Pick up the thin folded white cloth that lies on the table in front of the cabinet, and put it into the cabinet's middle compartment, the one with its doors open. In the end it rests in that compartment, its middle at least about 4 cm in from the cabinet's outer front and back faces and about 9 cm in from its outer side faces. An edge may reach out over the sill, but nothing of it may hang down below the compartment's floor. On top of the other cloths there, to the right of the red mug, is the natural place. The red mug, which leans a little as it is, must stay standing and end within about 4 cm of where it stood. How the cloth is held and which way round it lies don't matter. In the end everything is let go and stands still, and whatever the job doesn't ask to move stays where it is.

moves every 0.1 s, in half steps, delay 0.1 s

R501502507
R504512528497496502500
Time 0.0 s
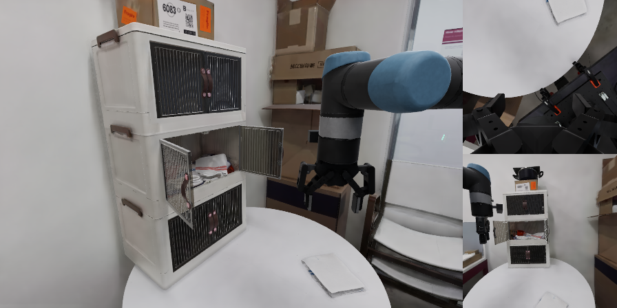C515 R552563357500600500599500484085

R511526557492492506500
R520542588490490510500
R533558614488488514500
R547576633488486517500
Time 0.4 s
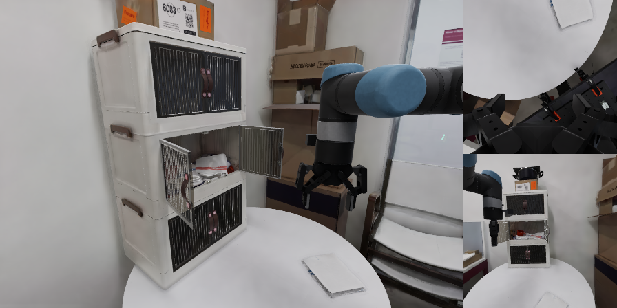C515 R554567368496600496599503489085

R567594645486482521500
R585610649488482524500
R604626647492482529500
R619638638496484531500
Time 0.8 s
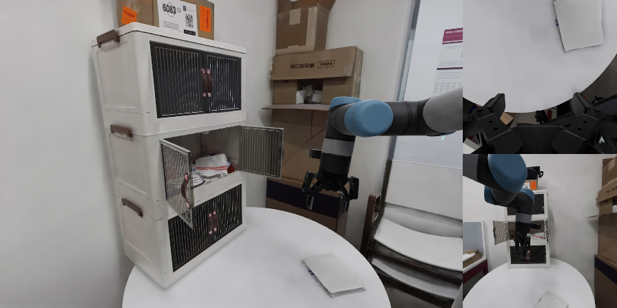C515 R567584394484598488599516499085

R631648623500484533500
R637654604503486533500
R635654583506488531500
R627648563508490529500
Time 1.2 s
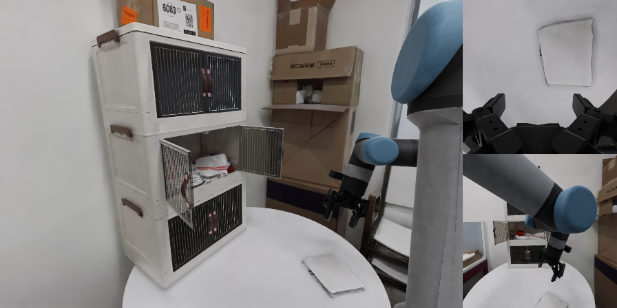C515 R587607414468594486594533507085

R616634545510492525500
R596614529509494521500
R572588515508498514500
R543556507505498509500
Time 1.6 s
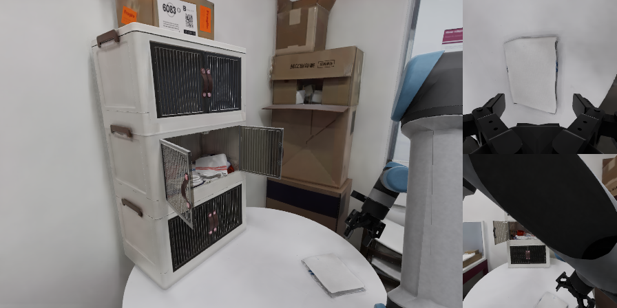C515 R609633424453588489586548515085

R520526500
R504508499
R500504497
R500504497
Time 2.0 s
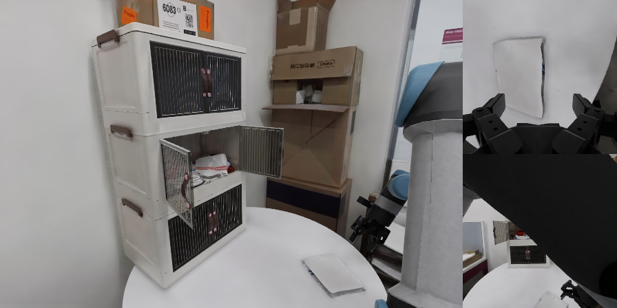C515 R614638425451587490585550517085

R499504496
R499504496
R498502497
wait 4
R492510496500500500470
R485520494500500500470
R479528493500500500471
R479526496500500500486
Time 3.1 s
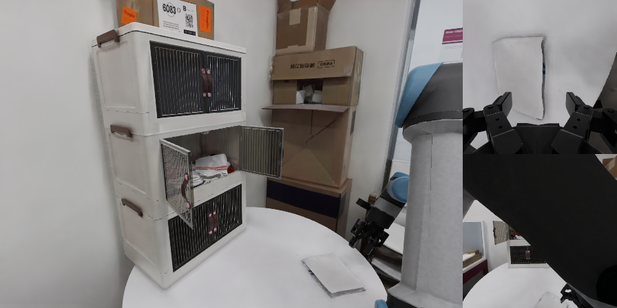C515 R612640424451586490585550516062

R478526497
R476526496
R478526494
R482522496
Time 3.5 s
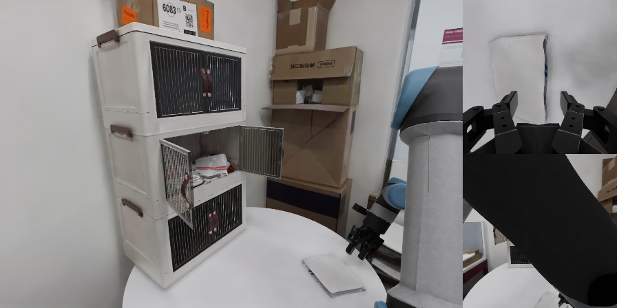C515 R609644423451586490585550516055

R483520498
R483518498
R484518495
R485516497
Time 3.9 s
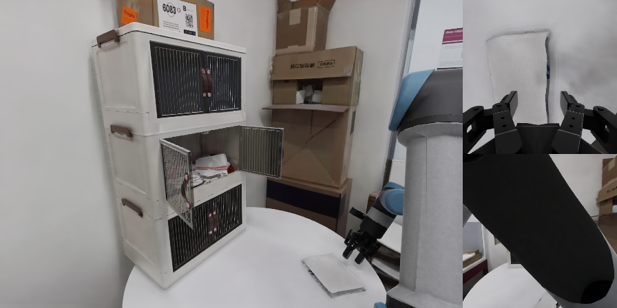C515 R606648422451586490585550516055

R486514498
R487514500
R489512499
R490512497
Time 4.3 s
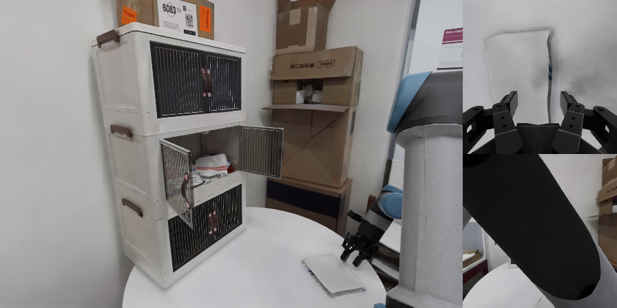C515 R604651422451586490585550516055

R490510497
R492508499
R490508500
R493506501
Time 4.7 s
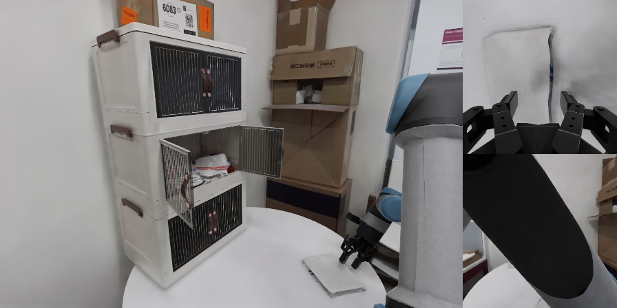C515 R603652421451586490585550516055

R492508499500498500500
R494506499
R493506501
R494504499
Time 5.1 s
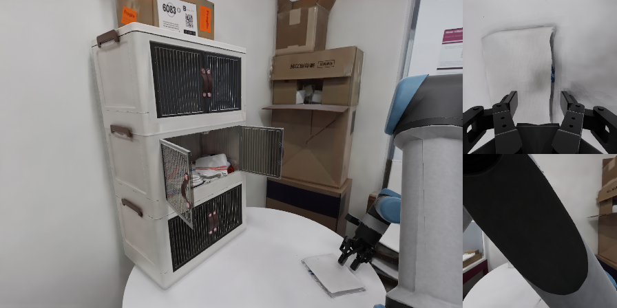C515 R602653421451586490585551516055

R494504499
R494504499
R494504502
R493506501
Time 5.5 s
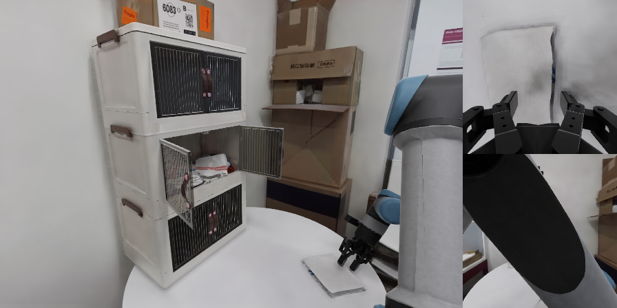C515 R601654421451586490585550517055

R494506499
R494506499
R494504499
R493506501
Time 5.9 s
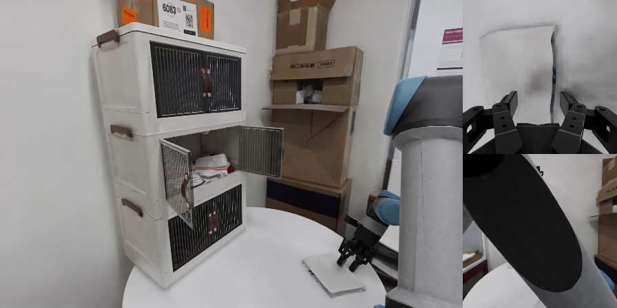C515 R601655421451586490585550517055

R494504499
R494502499
hold
hold
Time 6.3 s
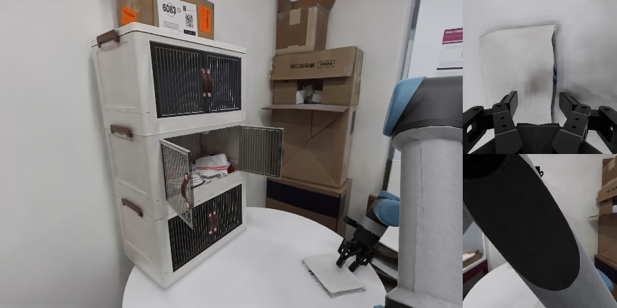C515 R600655420451586490585550517055

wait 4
R500500500500500500460
R501500502500500500460
R501500502502500499460
R501500502500500500462
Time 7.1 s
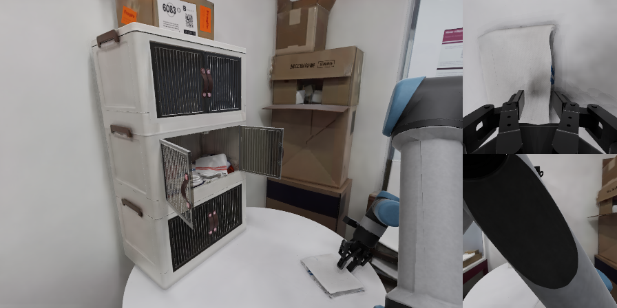C515 R600655420451586490585550517031

R500500500500500500478
R501498502500500500486
R501500502502500499491
R501500502500500500491
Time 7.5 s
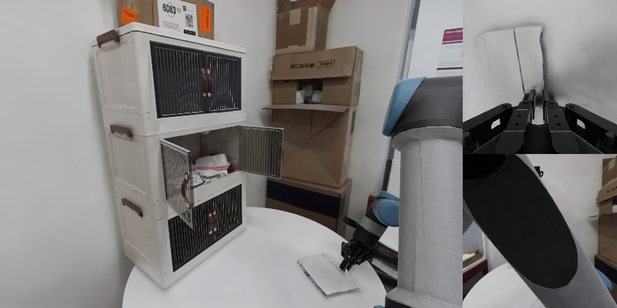C515 R600656420451586490585550517009

R500500500500500500491
hold
hold
hold
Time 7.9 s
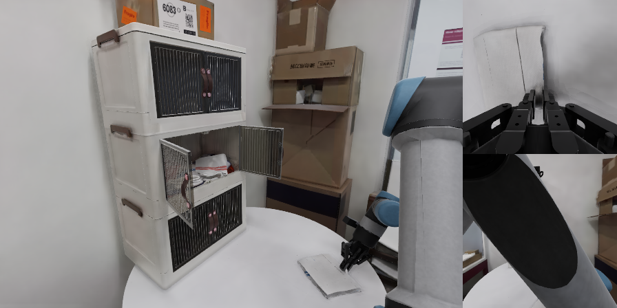C515 R600656421451586490585550517009

hold
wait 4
R484486492502504506491
R468476485505510509491
R441454473509522518491
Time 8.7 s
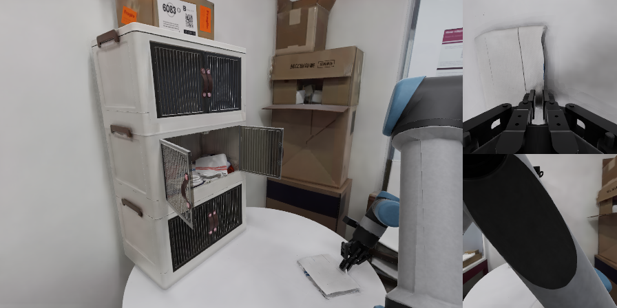C515 R598655420449586491584552516009

R426442466511528524491
R414430461513532530491
R414430461512532529491
R415430459514532527491
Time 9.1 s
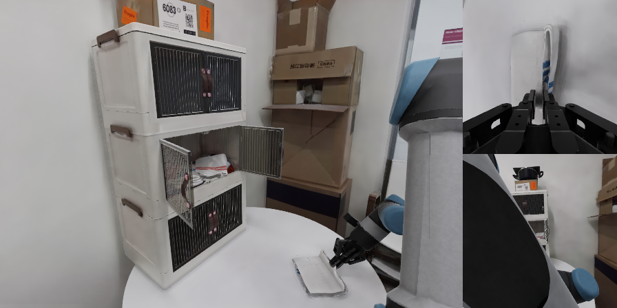C515 R585645414437577506577563506009

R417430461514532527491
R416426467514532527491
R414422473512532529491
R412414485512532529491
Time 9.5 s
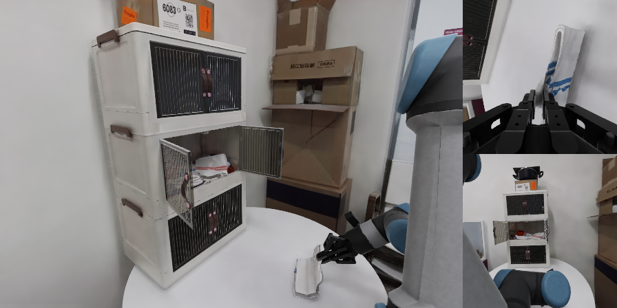C515 R569632407427564525566575498009

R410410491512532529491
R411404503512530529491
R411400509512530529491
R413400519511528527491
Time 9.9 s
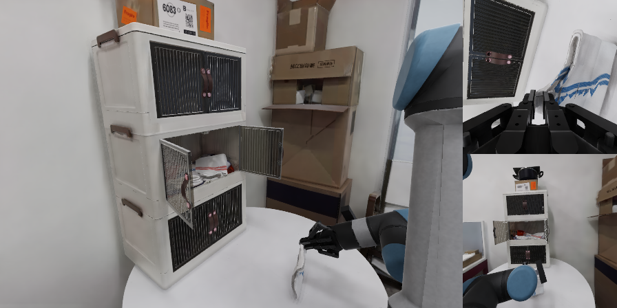C515 R554616406424548545550586493007

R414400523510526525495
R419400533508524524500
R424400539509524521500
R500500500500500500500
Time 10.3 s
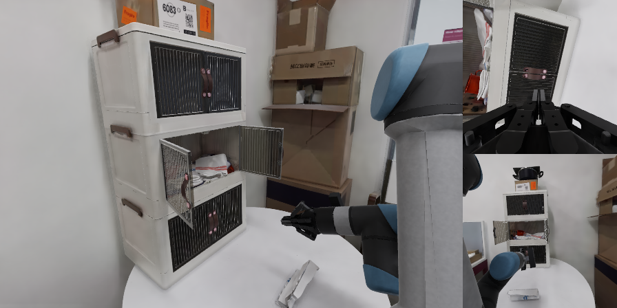C515 R539597411427533560535593492001

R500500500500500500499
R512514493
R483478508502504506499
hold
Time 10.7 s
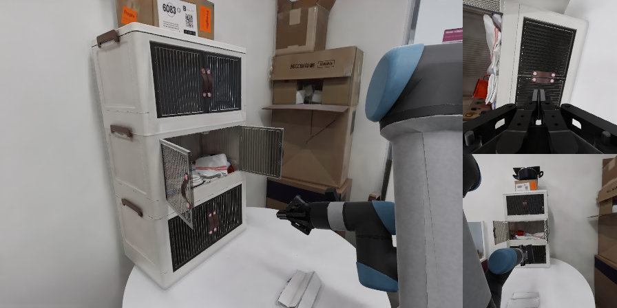C515 R537594412427531561533594492001

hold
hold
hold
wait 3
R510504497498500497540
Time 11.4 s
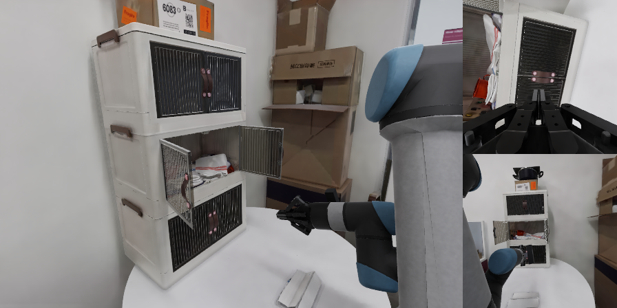C515 R537595412427531561533594492001

R522510493495498494540
R531512491493496491540
R525510493494496492540
R525508493494496492527
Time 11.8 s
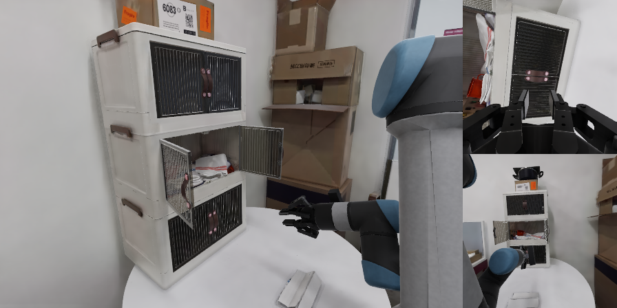C515 R541597411428536559537592489034

R525510490494496492515
R530510490494496489500
R528510491494496489500
R529510492494498489500
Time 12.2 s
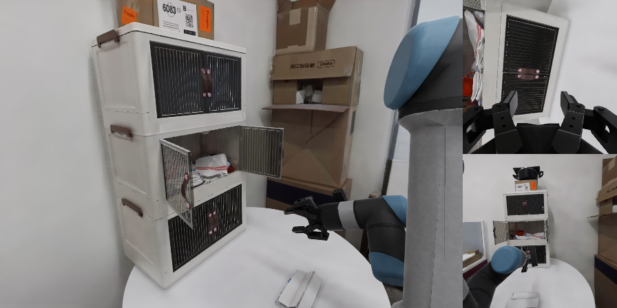C515 R545599409428542555542590486055

R531510491493496491500
R530512490493496491500
R519506492495498494500
R521506494497498492500
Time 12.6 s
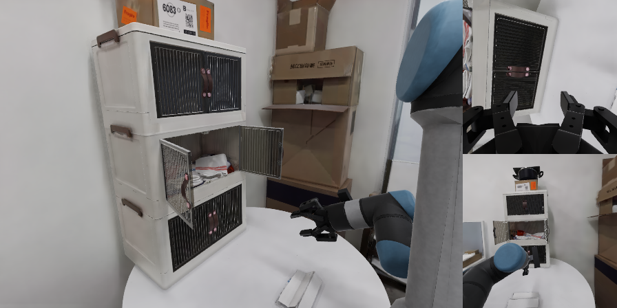C515 R550602408429549551547586483056

R524508494494498492500
R531512491494496489500
R529510492494496489500
R531510491494496489500
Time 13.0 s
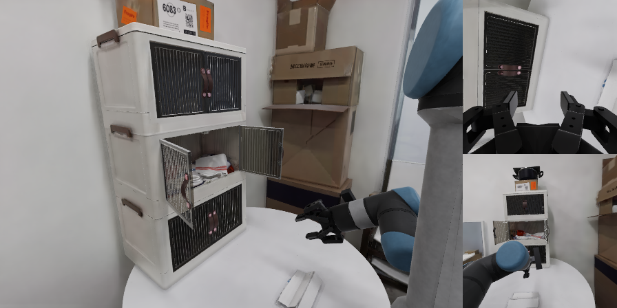C515 R554604406431553549551584480056

R531510494493496491500
R532510493493496491500
R522504496497498492500
R522504496497498492500
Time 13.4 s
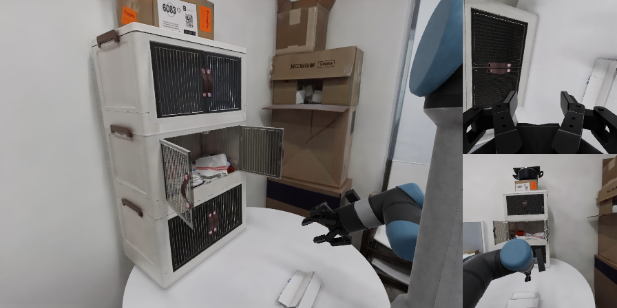C515 R560606405433560544556579478056

R524508494495498491500
R531512494493496491500
R532510493494496489500
R532510493493496491500
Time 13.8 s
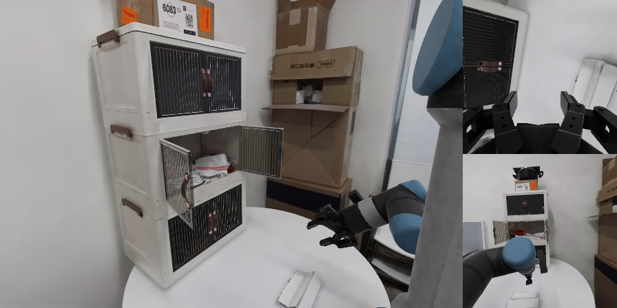C515 R563608403435564541560576476056

R532510493494496489500
R531510494493496491500
R522504496497498492500
R522504496497498492500
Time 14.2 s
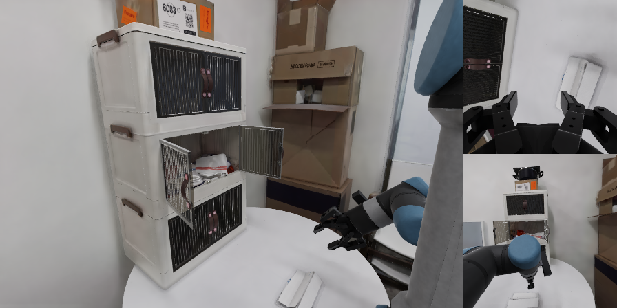C515 R569611402438570535565571474056

R524506494495498491500
R532510493493496491500
R532510493493496491500
R532510493494496489500
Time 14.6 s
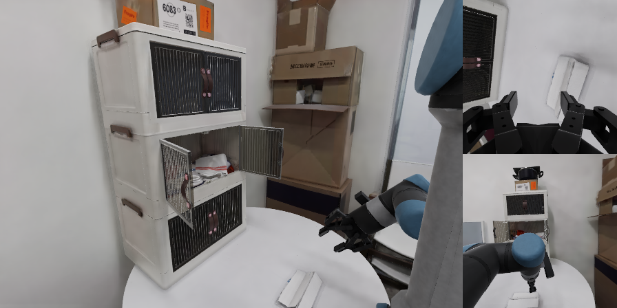C515 R573613400441574532569567472056

R531510494494496489500
R529510492493496491500
R522506496495498494500
R519506495495498494500
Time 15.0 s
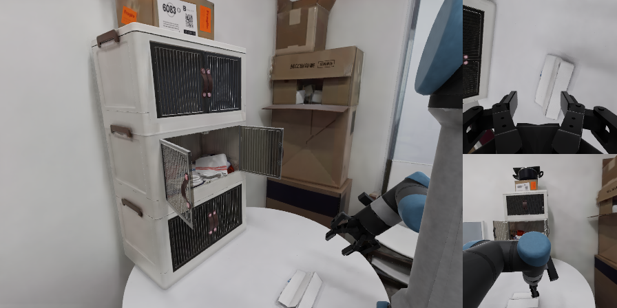C515 R578615399444579527573562472056

R520506497497498492500
R522506496495498494500
R519506495495498494500
R518506497496498495500
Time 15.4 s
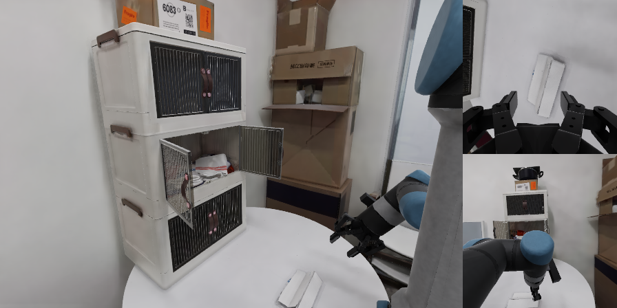C515 R582616398447581524576558471056

R515506496496498495500
R513506497
R513504497496498495500
R513504497
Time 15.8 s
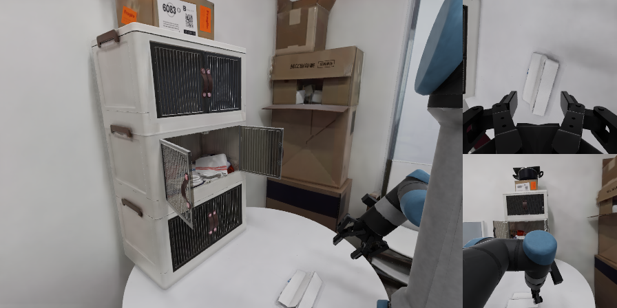C515 R584618397449583522577556470056

R510502497
R509504498498500497500
R508504497
R506504498
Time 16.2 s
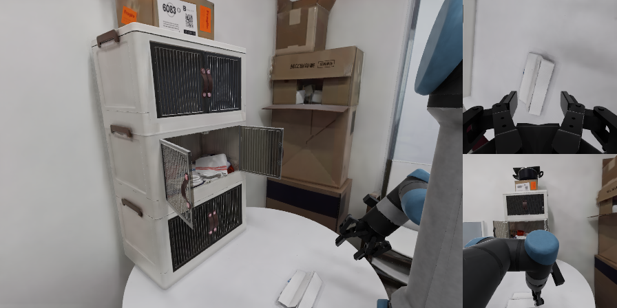C515 R586618397450584521579554470056

R506502498499498498500
R504502499
R506502498
R506502498499500498500
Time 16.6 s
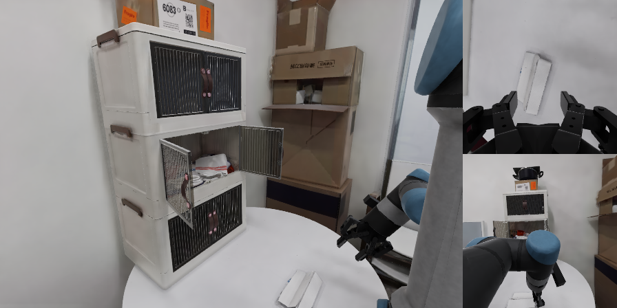C515 R587619397451585519580553470056

R506502498
R506502498498498497500
R506502498
R507502499
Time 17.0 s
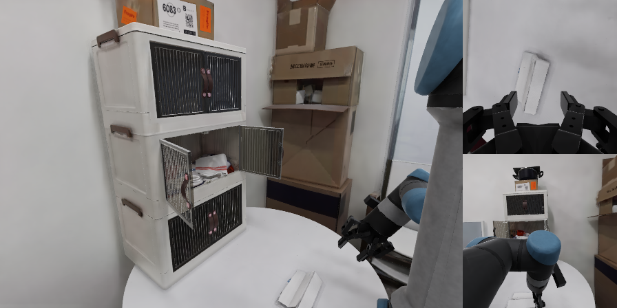C515 R588619396452586519580552470056

R504502499499500498500
R504502499
R506502498498500497500
hold
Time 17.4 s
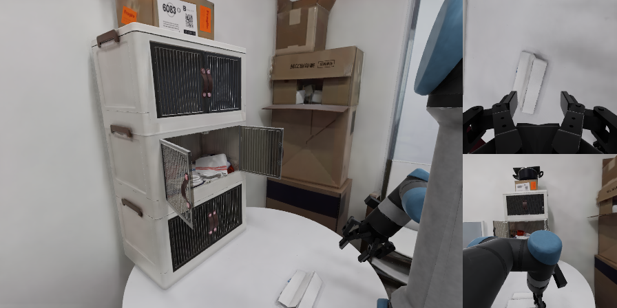C515 R589620396452586518581551470056

hold
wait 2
R496504501
R484520499500506500500
R471538495499512498500
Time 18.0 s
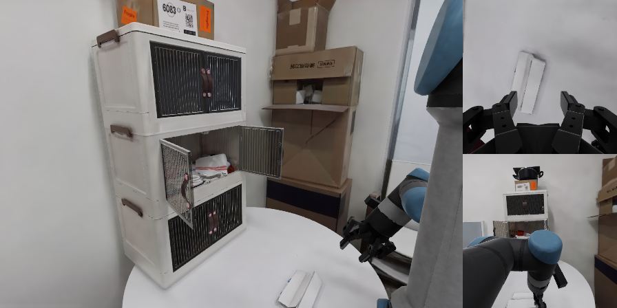C515 R589620396453587518581550470056

R455556487499520498500
R444560480499522498500
R438560472500524500500
R437552468500524500500
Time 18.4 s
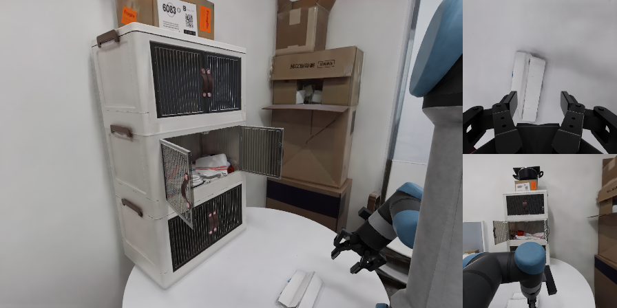C515 R583628395456587522578549462056

R441542467500522503500
R451528470500518503500
R468516479500512503500
R485508487
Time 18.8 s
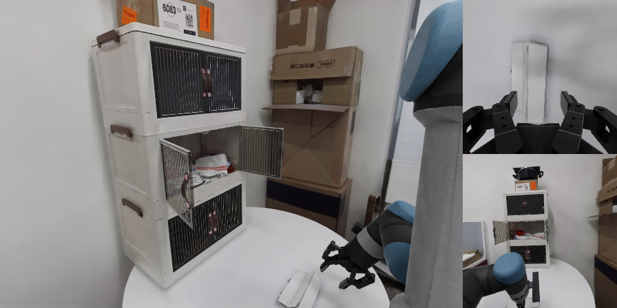C515 R572636389459587528571550451056

R495504494
R498502497
hold
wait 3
R494510502501500502483
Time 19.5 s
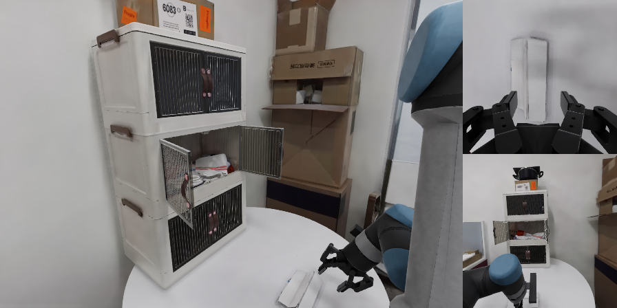C515 R571637388459587529570550449056

R488520504501500502483
R485528507502500503483
R485528507
R486530508502500503500
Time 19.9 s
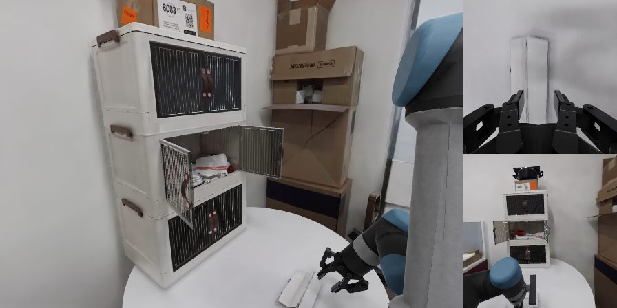C515 R569640389458586530570551450038

R485528507
R486526508502500503500
R489518506
R491518507502500503500
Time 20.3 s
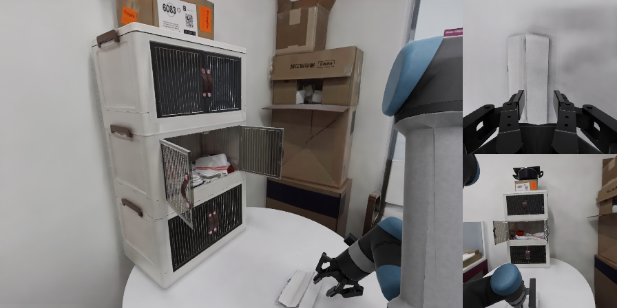C515 R566645390457585531569553450038

R492516506
R491518507502500503500
R492516506
R492514506
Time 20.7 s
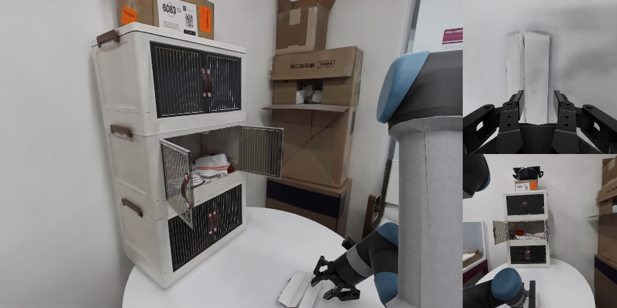C515 R565648391456584532568554451038

R493512508
R495512506501500502500
R495512506
R495510504
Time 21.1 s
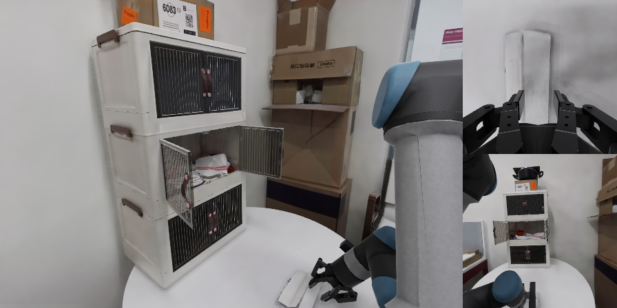C515 R564651391455583532568555451038

R495508504501500502500
R498508504
R496508505
R498506504
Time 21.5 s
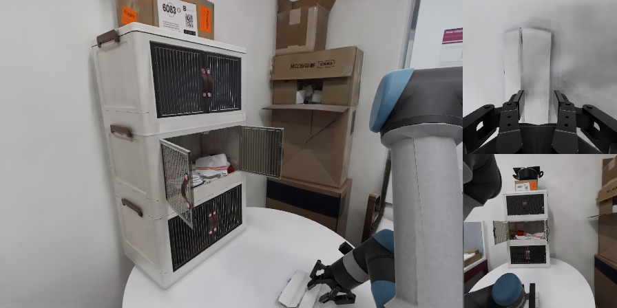C515 R563652392454583532567556452038

R498504504
R498504504
R498506504503500500500
R498506504
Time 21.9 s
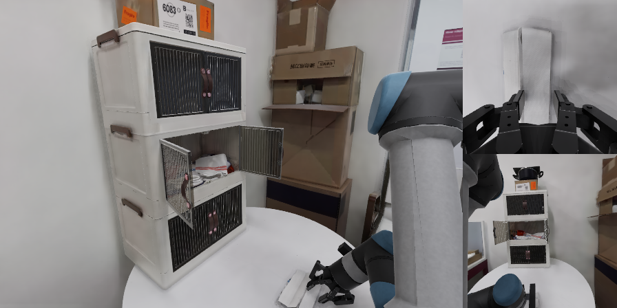C515 R562653392454583533567556452038

R500506503
R500504503
R497506502
R498504504
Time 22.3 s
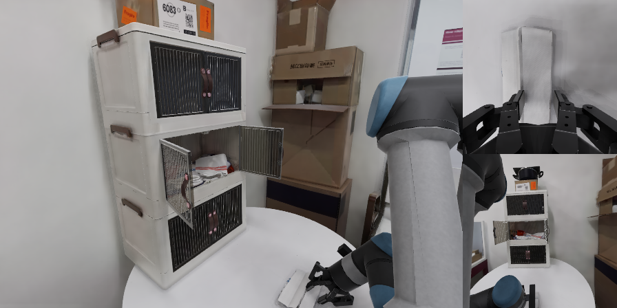C515 R562654392454582533567557452038

R498506504
R500504503
R500506503
hold
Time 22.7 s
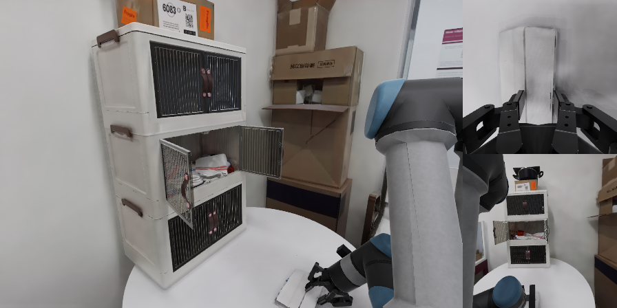C515 R562655392454582533567557452038

hold
hold
hold
R498500501501500502462
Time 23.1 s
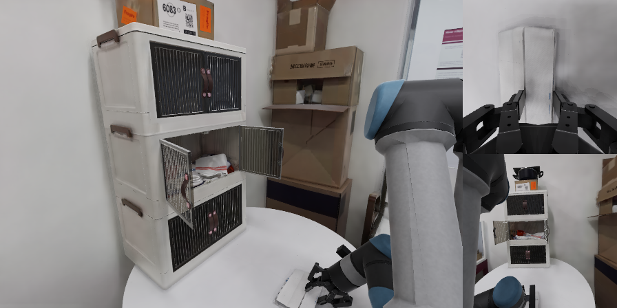C515 R562655393454582533567557452038

R498500501501500502462
R498500501501500502463
R501500502500500500479
R501500502500500500494
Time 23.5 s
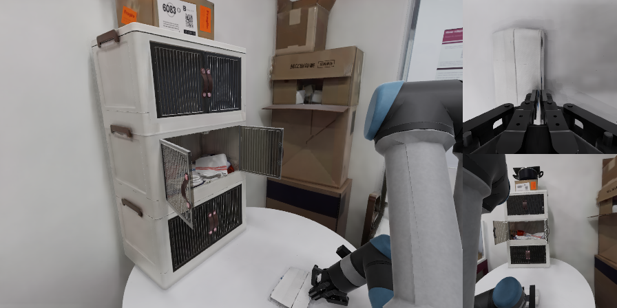C515 R561655393454582534567557452004

hold
hold
hold
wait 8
R497492502495500494540
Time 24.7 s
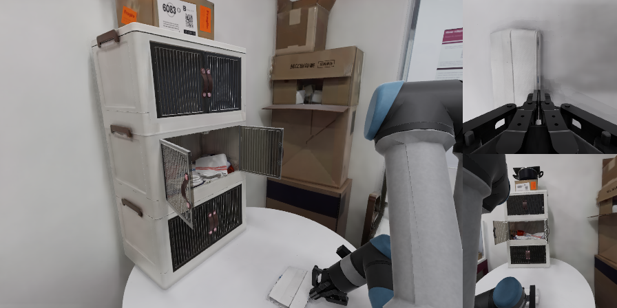C515 R561655393454582534567557452001

R492484506490500487540
R486468511483500478540
R480460513478500472540
R473458518476500466527
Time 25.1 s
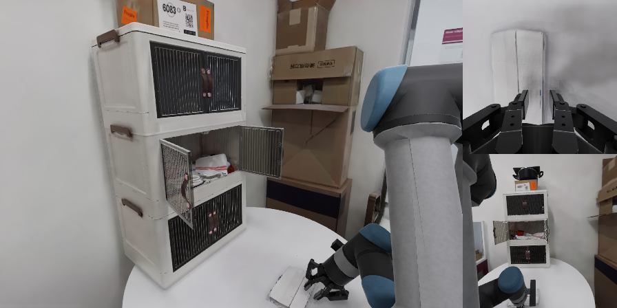C515 R560653394459586529570550449028

R469464519475500464514
R471474518478500469500
R475480517480500475500
R477486516484500479500
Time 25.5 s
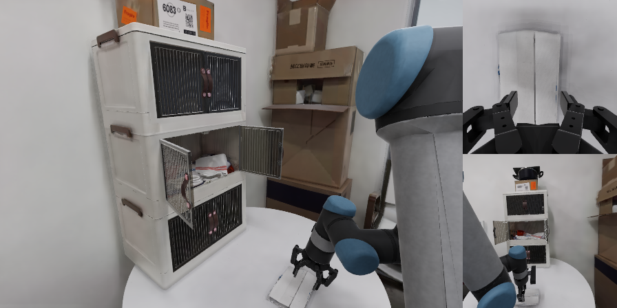C515 R555646397480597514579524443055

R483492511489500486500
R480492510491500485500
R480494510489500483500
R472492516486500478500
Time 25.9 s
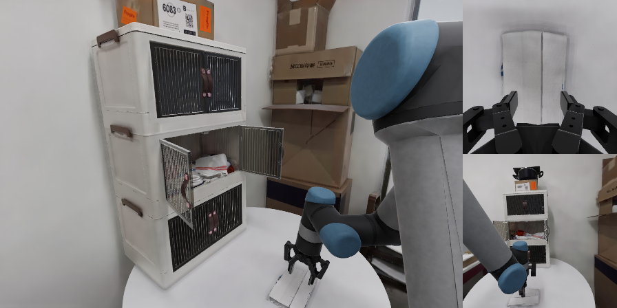C515 R553644399489599507580514442055

R482498509488500484500
R480498510488500484500
R480500510487500483500
R472498516484500479500
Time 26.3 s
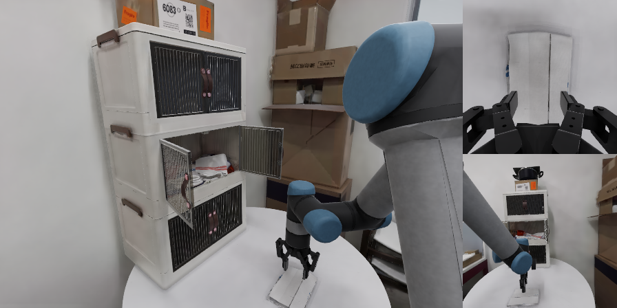C515 R549643402499600500581501441055

R480500510487500483500
R480502510488500484500
R479502509487500483500
R474502512485500481500
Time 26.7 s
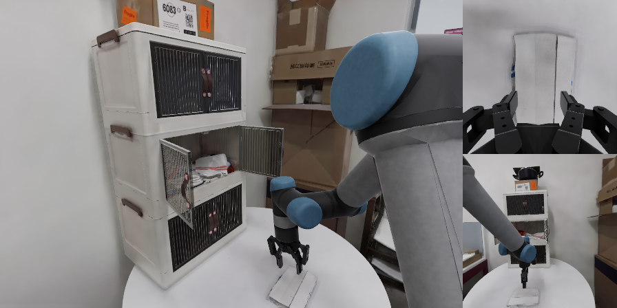C515 R545641406512599491580486441055

R477502510487500483500
R480502510488500484500
R482502509489500486500
R483502508490500487500
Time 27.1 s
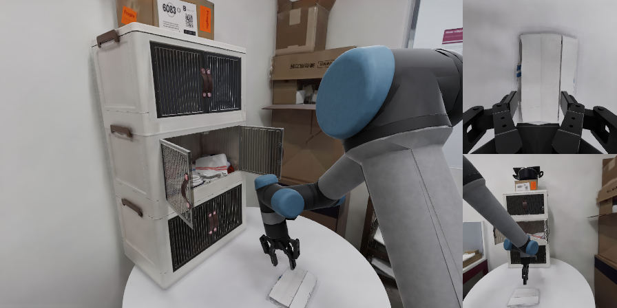C515 R541641408522596484577473443055

R485504507491500489500
R486504505491500489500
R488504504491500489500
R491504502494500492500
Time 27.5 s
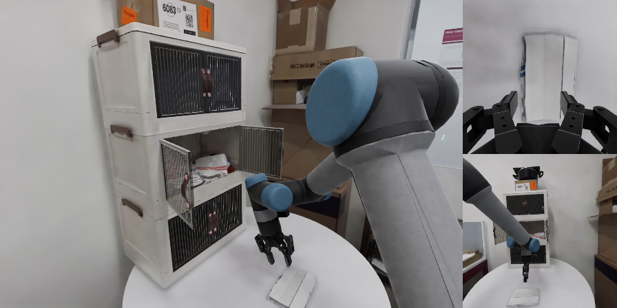C515 R539640410527594480575466444055

R491504502494500492500
R491504502494500495500
R490504503494500492500
R491506502495500494500
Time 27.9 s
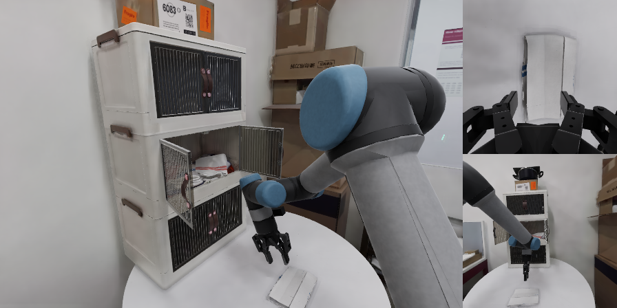C515 R537640411531592476573460445055

R491506502495500494500
R493506501494500495500
R494504499496498495500
R493506498496498495500
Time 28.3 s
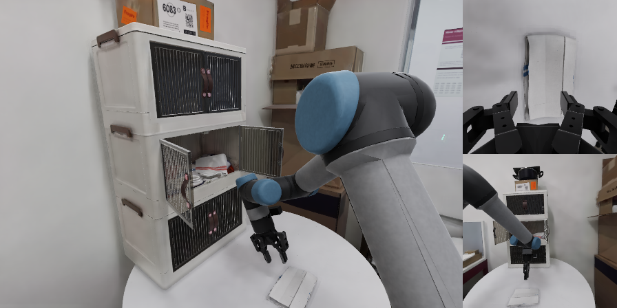C515 R536640412534590474572457445055

R494504499
R494504499496500495500
R494504499496500495500
R494506499495500494500
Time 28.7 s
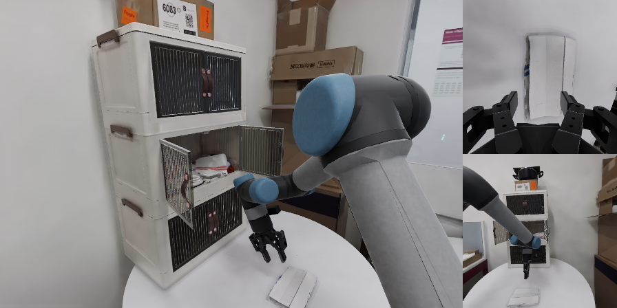C515 R536639413536589473571455446055

R494506499496500495500
R494506499
R494506499496500495500
R494506499496500495500
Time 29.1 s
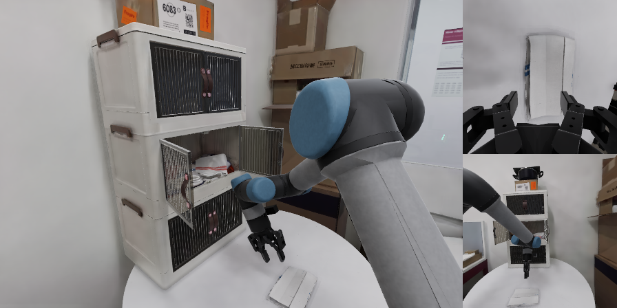C515 R535639413538588471570453447055

R494504499496500495500
R496506498
R496506498
R498506497
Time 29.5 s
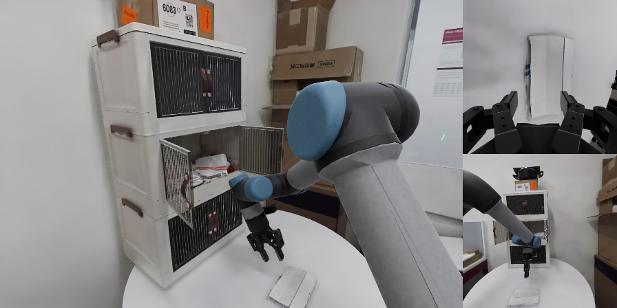C515 R534639414539587470569451447055

R498506497
R499506496
R499506496
R500504497
hold
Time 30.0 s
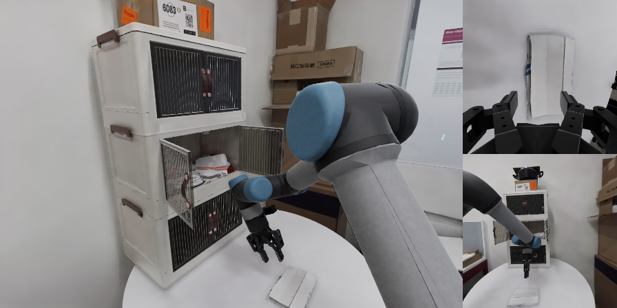C515 R534640413539587470569451447055

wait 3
R504512495
R508522491
R513530490
R514528492
R512526493
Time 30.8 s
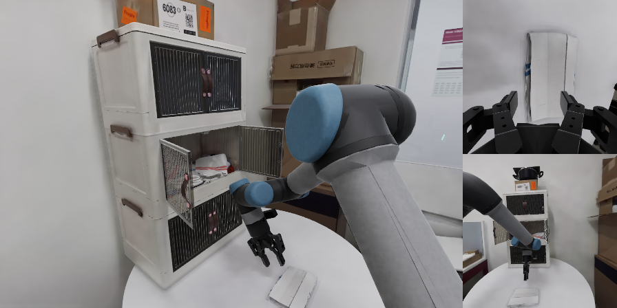C515 R535643412540587470569450448055

R512524493
R512520496
R510518497
R510516497
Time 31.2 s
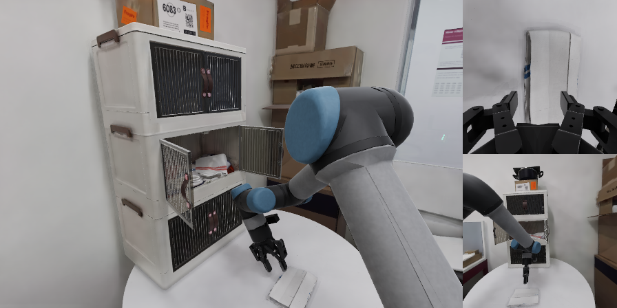C515 R537647411540587470569450448055

R509516495
R510516497
R509514498497500500500
R509512498
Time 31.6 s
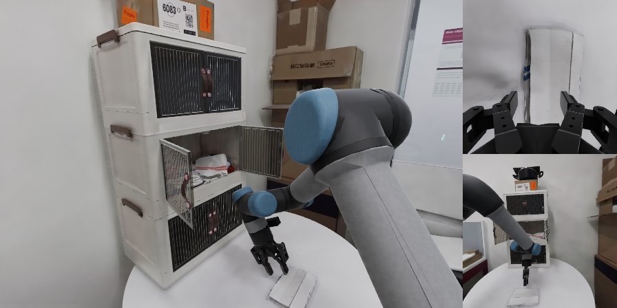C515 R538650410540587470569450448055

R508510497
R507510499
R507508499
R507508499
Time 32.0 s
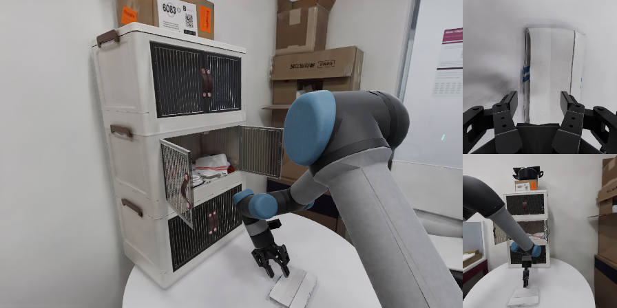C515 R538652409540586469569449448055

R506506498
R506506501
R506506501
R506506501
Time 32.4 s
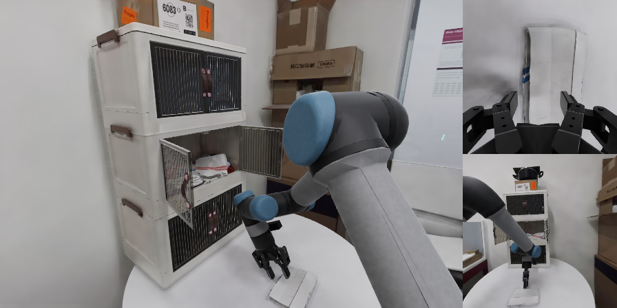C515 R539653409540586469569449448055

R504506499
R506506501
R507506499
R507506499
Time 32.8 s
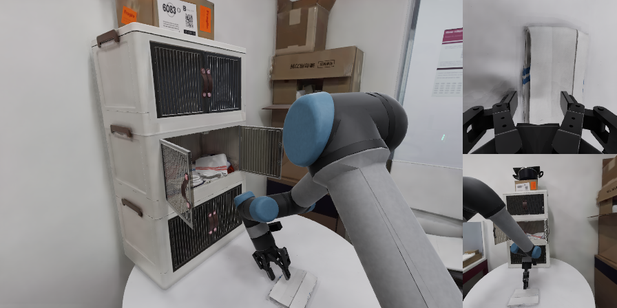C515 R539654409540586469569449448055

R506506498
R504506499
R504506499
R506506501
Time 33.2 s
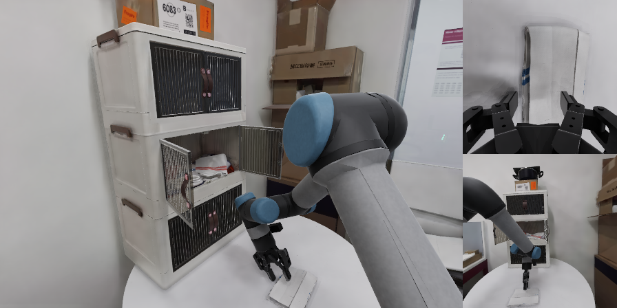C515 R540655408540586469569449448055

R506504501
R504502499
R504502499
R504502499
hold
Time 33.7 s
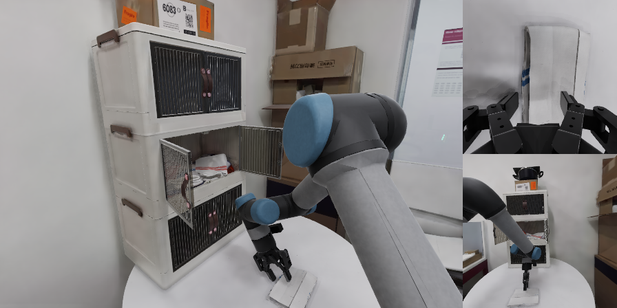C515 R540655408540586469569449448055

hold
hold
R500500500500500500460
R500500500500500500460
R500500500500500500460
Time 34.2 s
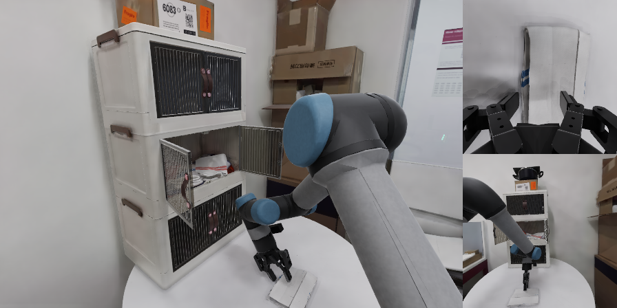C515 R540655408540586469569449448054

R500500500500500500462
R500500500500500500478
R500500500500500500486
R500500500500500500491
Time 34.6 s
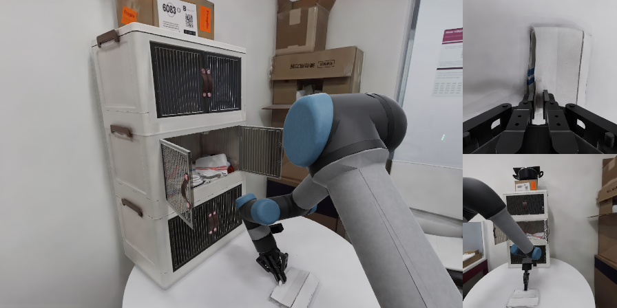C515 R540656408540586469569449448009

R500500500500500500491
R500500500500500500491
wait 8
R498492504506502505491
R498484507513502510491
R495468514523504520491
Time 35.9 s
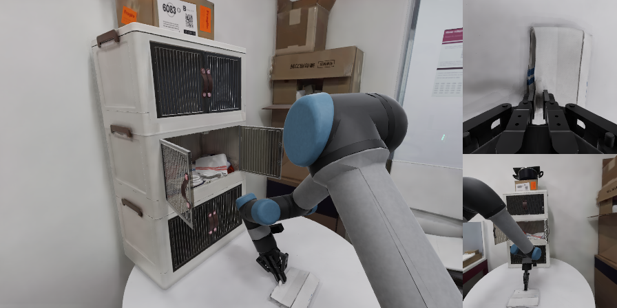C515 R540655408539587470569451447010

R493456518530504525491
R490448520533506530491
R490446520533504530491
R489446521533504530491
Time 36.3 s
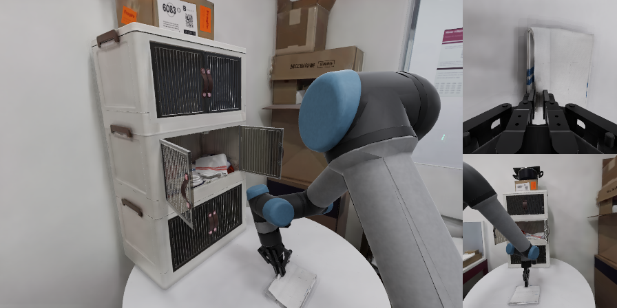C515 R539649411524596485574472438010

R490444523533504530491
R490444523533506530491
R492444522533506530491
R490444520535506529491
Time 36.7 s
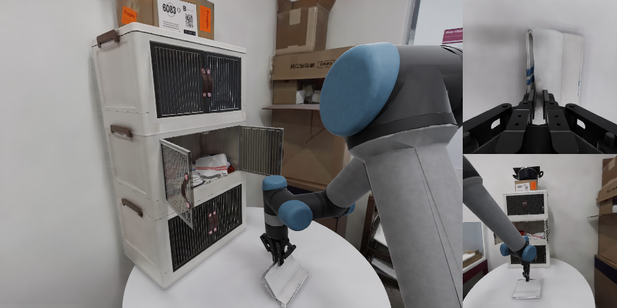C515 R538641414506600504574498433010

R489442521535504529491
R487436523534504527491
R486432524532504528491
R483428523533504530491
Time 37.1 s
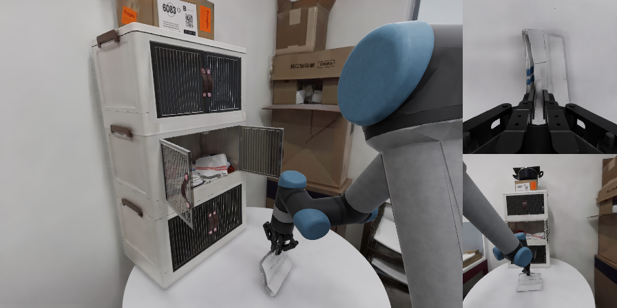C515 R536632418489596524570525433010

R481426525533504530491
R480422526533506530491
R479418529533506530491
R476412528533506530491
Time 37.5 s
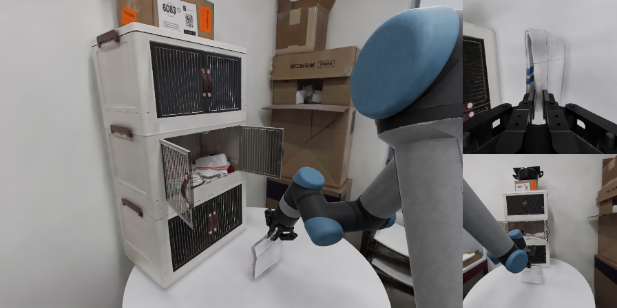C515 R533620422474586543562550439010

R476408528535504529491
R472402529535504529491
R470400530533504530491
R466392531533504530491
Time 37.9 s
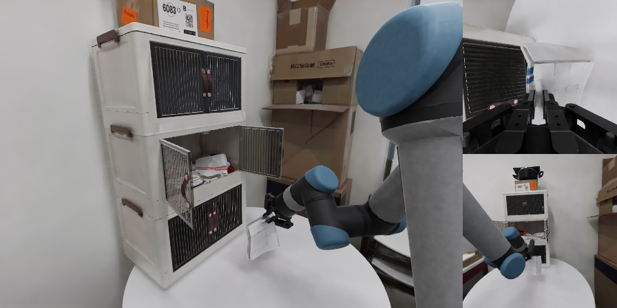C515 R528604427461569561549571450010

R466390531533506530491
R463384534533506530491
R459382535532504528491
R457378536532504528491
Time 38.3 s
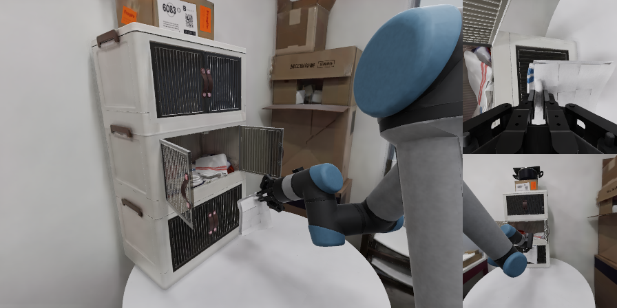C515 R523585433453548574533588464010

R456378534533504530491
R456378534533504530491
R456378534533504530491
R456378534534504527491
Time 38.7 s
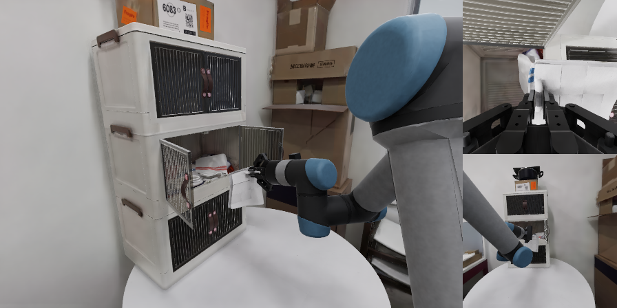C515 R516564439449523583515597483010

R456378534532504528491
R469422522522502518491
R483464508510500510491
R496498498
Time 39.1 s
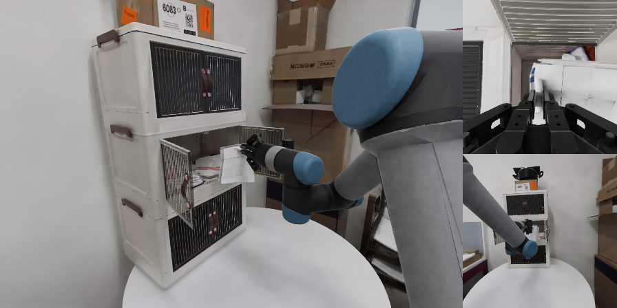C515 R510547445449501586501600499010

R496496498
R496496498
R497496500
hold
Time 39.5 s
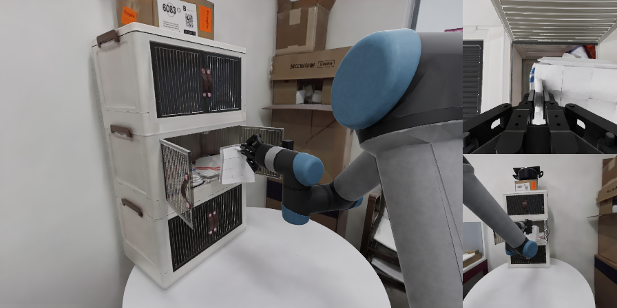C515 R509547444449501586500600499010

hold
hold
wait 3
R493500508
R479500532
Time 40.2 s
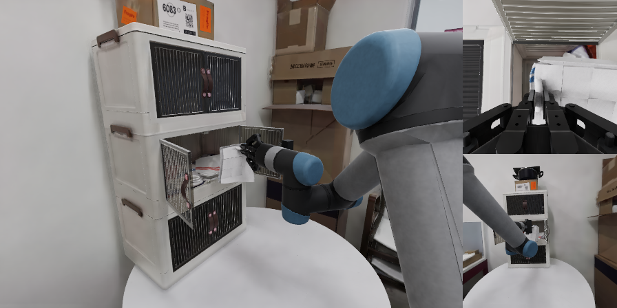C515 R509546445449500586500600500010

R455502566
R430506595500502500491
R409512611
R391518615500504500491
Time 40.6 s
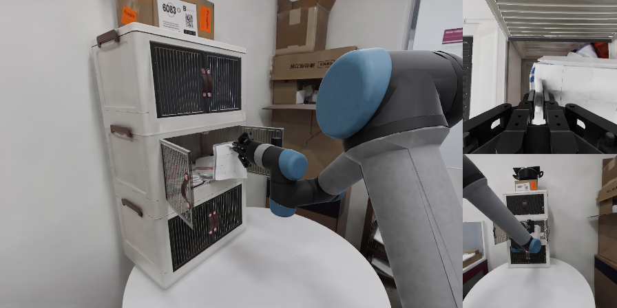C515 R500546457449500586500600500010

R381524610
R375528600500504500491
R380530583
R392530563497504500491
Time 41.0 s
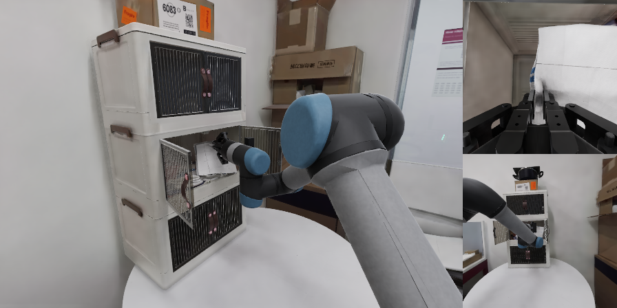C515 R479549476451500587500600501010

R415528543
R446522524
R475514510
R494510502
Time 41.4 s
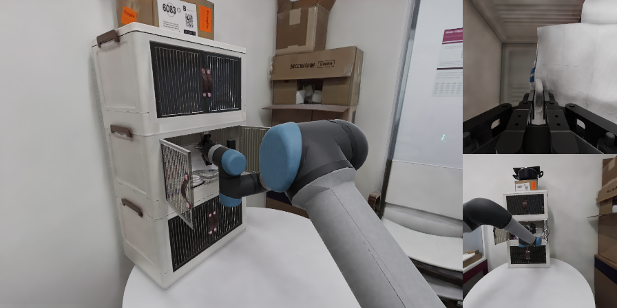C515 R466553483452500588500600500010

R498508501
R500506500
R500506500
R500506500
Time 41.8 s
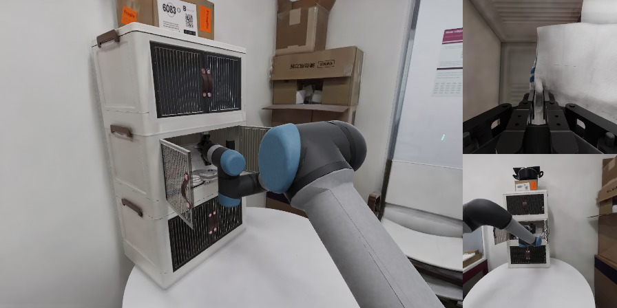C515 R465553483452500588500600499010

hold
hold
hold
hold
R500502500500500500521
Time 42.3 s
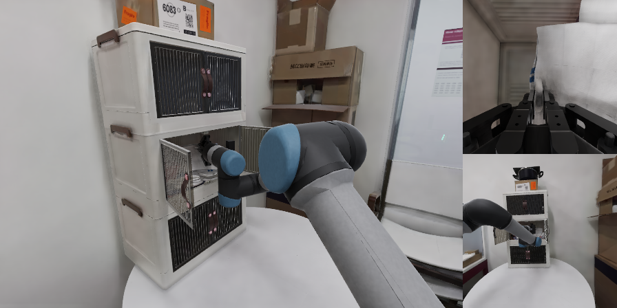C515 R465553483452501588500600499010

R500502500500500500521
R500502500500500500521
R500502500500500500511
hold
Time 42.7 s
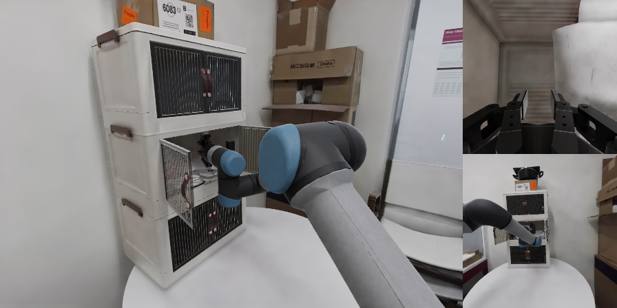C515 R465554483452501588500600499030

hold
hold
hold
hold
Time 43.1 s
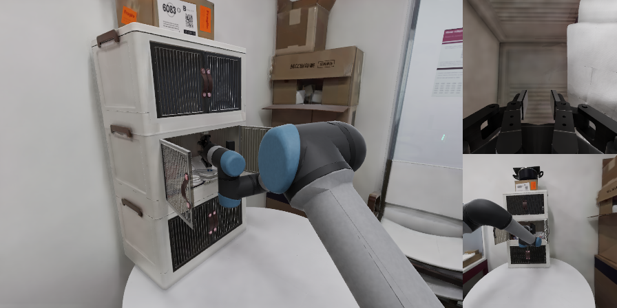C515 R465554483452501588500600499030

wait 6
R503498498
R515498486500496500500
R530494470500492500500
R548486450502488499500
R561478432502486499500
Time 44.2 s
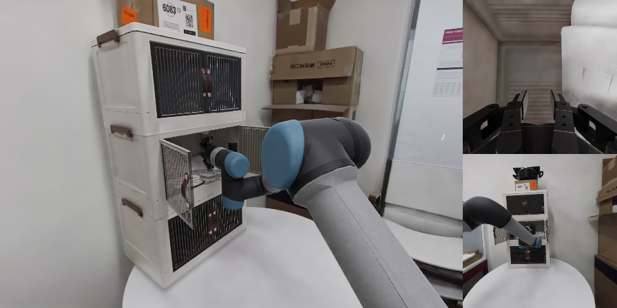C515 R468555480449501586501600499030

R572478414502482499500
R577476394500480500500
R578478379499478498500
R577480367499478498500
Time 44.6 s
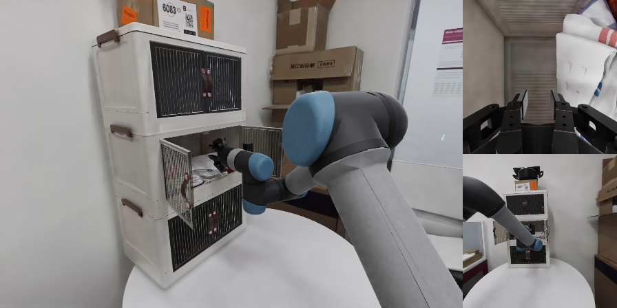C515 R480554464440503580502600498030

R572482358500478500500
R566484357501480502500
R556486363503484500500
R545490382502486499500
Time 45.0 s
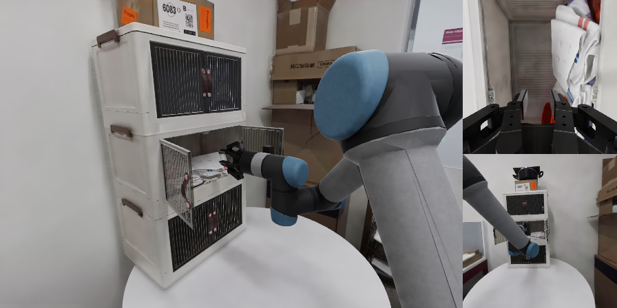C515 R492553439430504571502600497030

R533490406502490499500
R522490440500492500500
R512490473
R505490494
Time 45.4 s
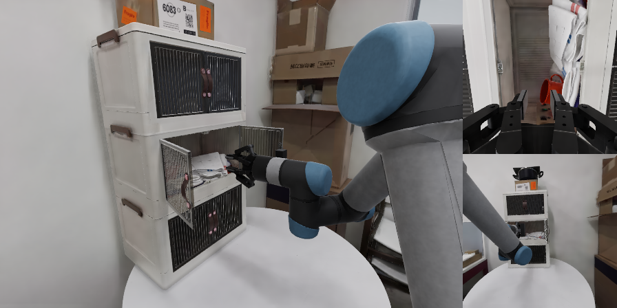C515 R497553423425504566503600497030

R503490500
R503490500
R503492500
R501496502
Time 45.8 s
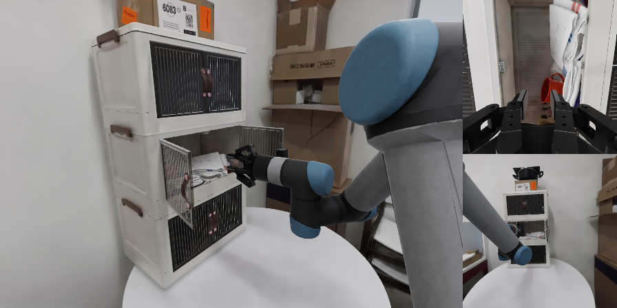C515 R497553423425504566503600497030

hold
hold
hold
hold
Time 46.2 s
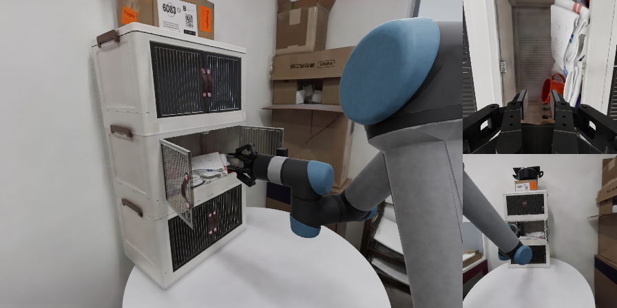C515 R497552423425504566503600497030

hold
hold
hold
hold
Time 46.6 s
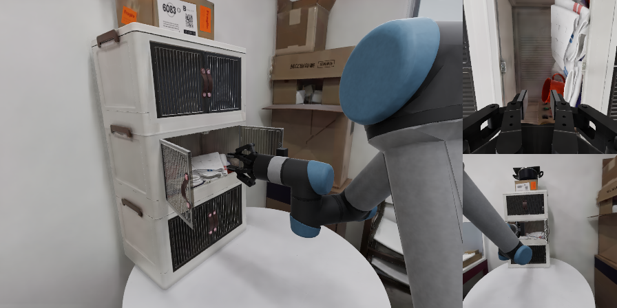C515 R497552423425504566503600497030

hold
hold
hold
hold
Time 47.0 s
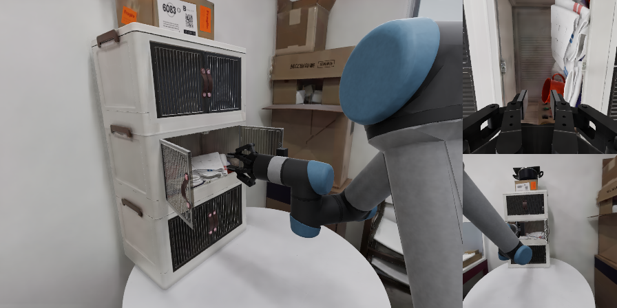C515 R497552423425504566503600497030

hold
hold
hold
hold
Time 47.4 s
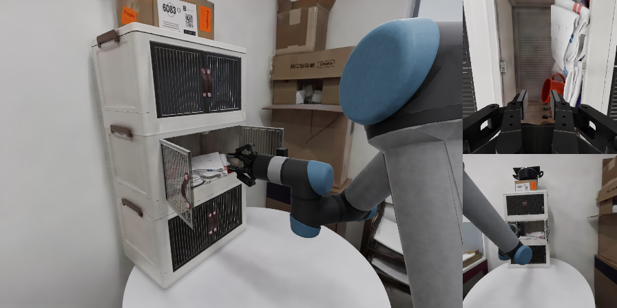C515 R497552423425504566503600497030

done
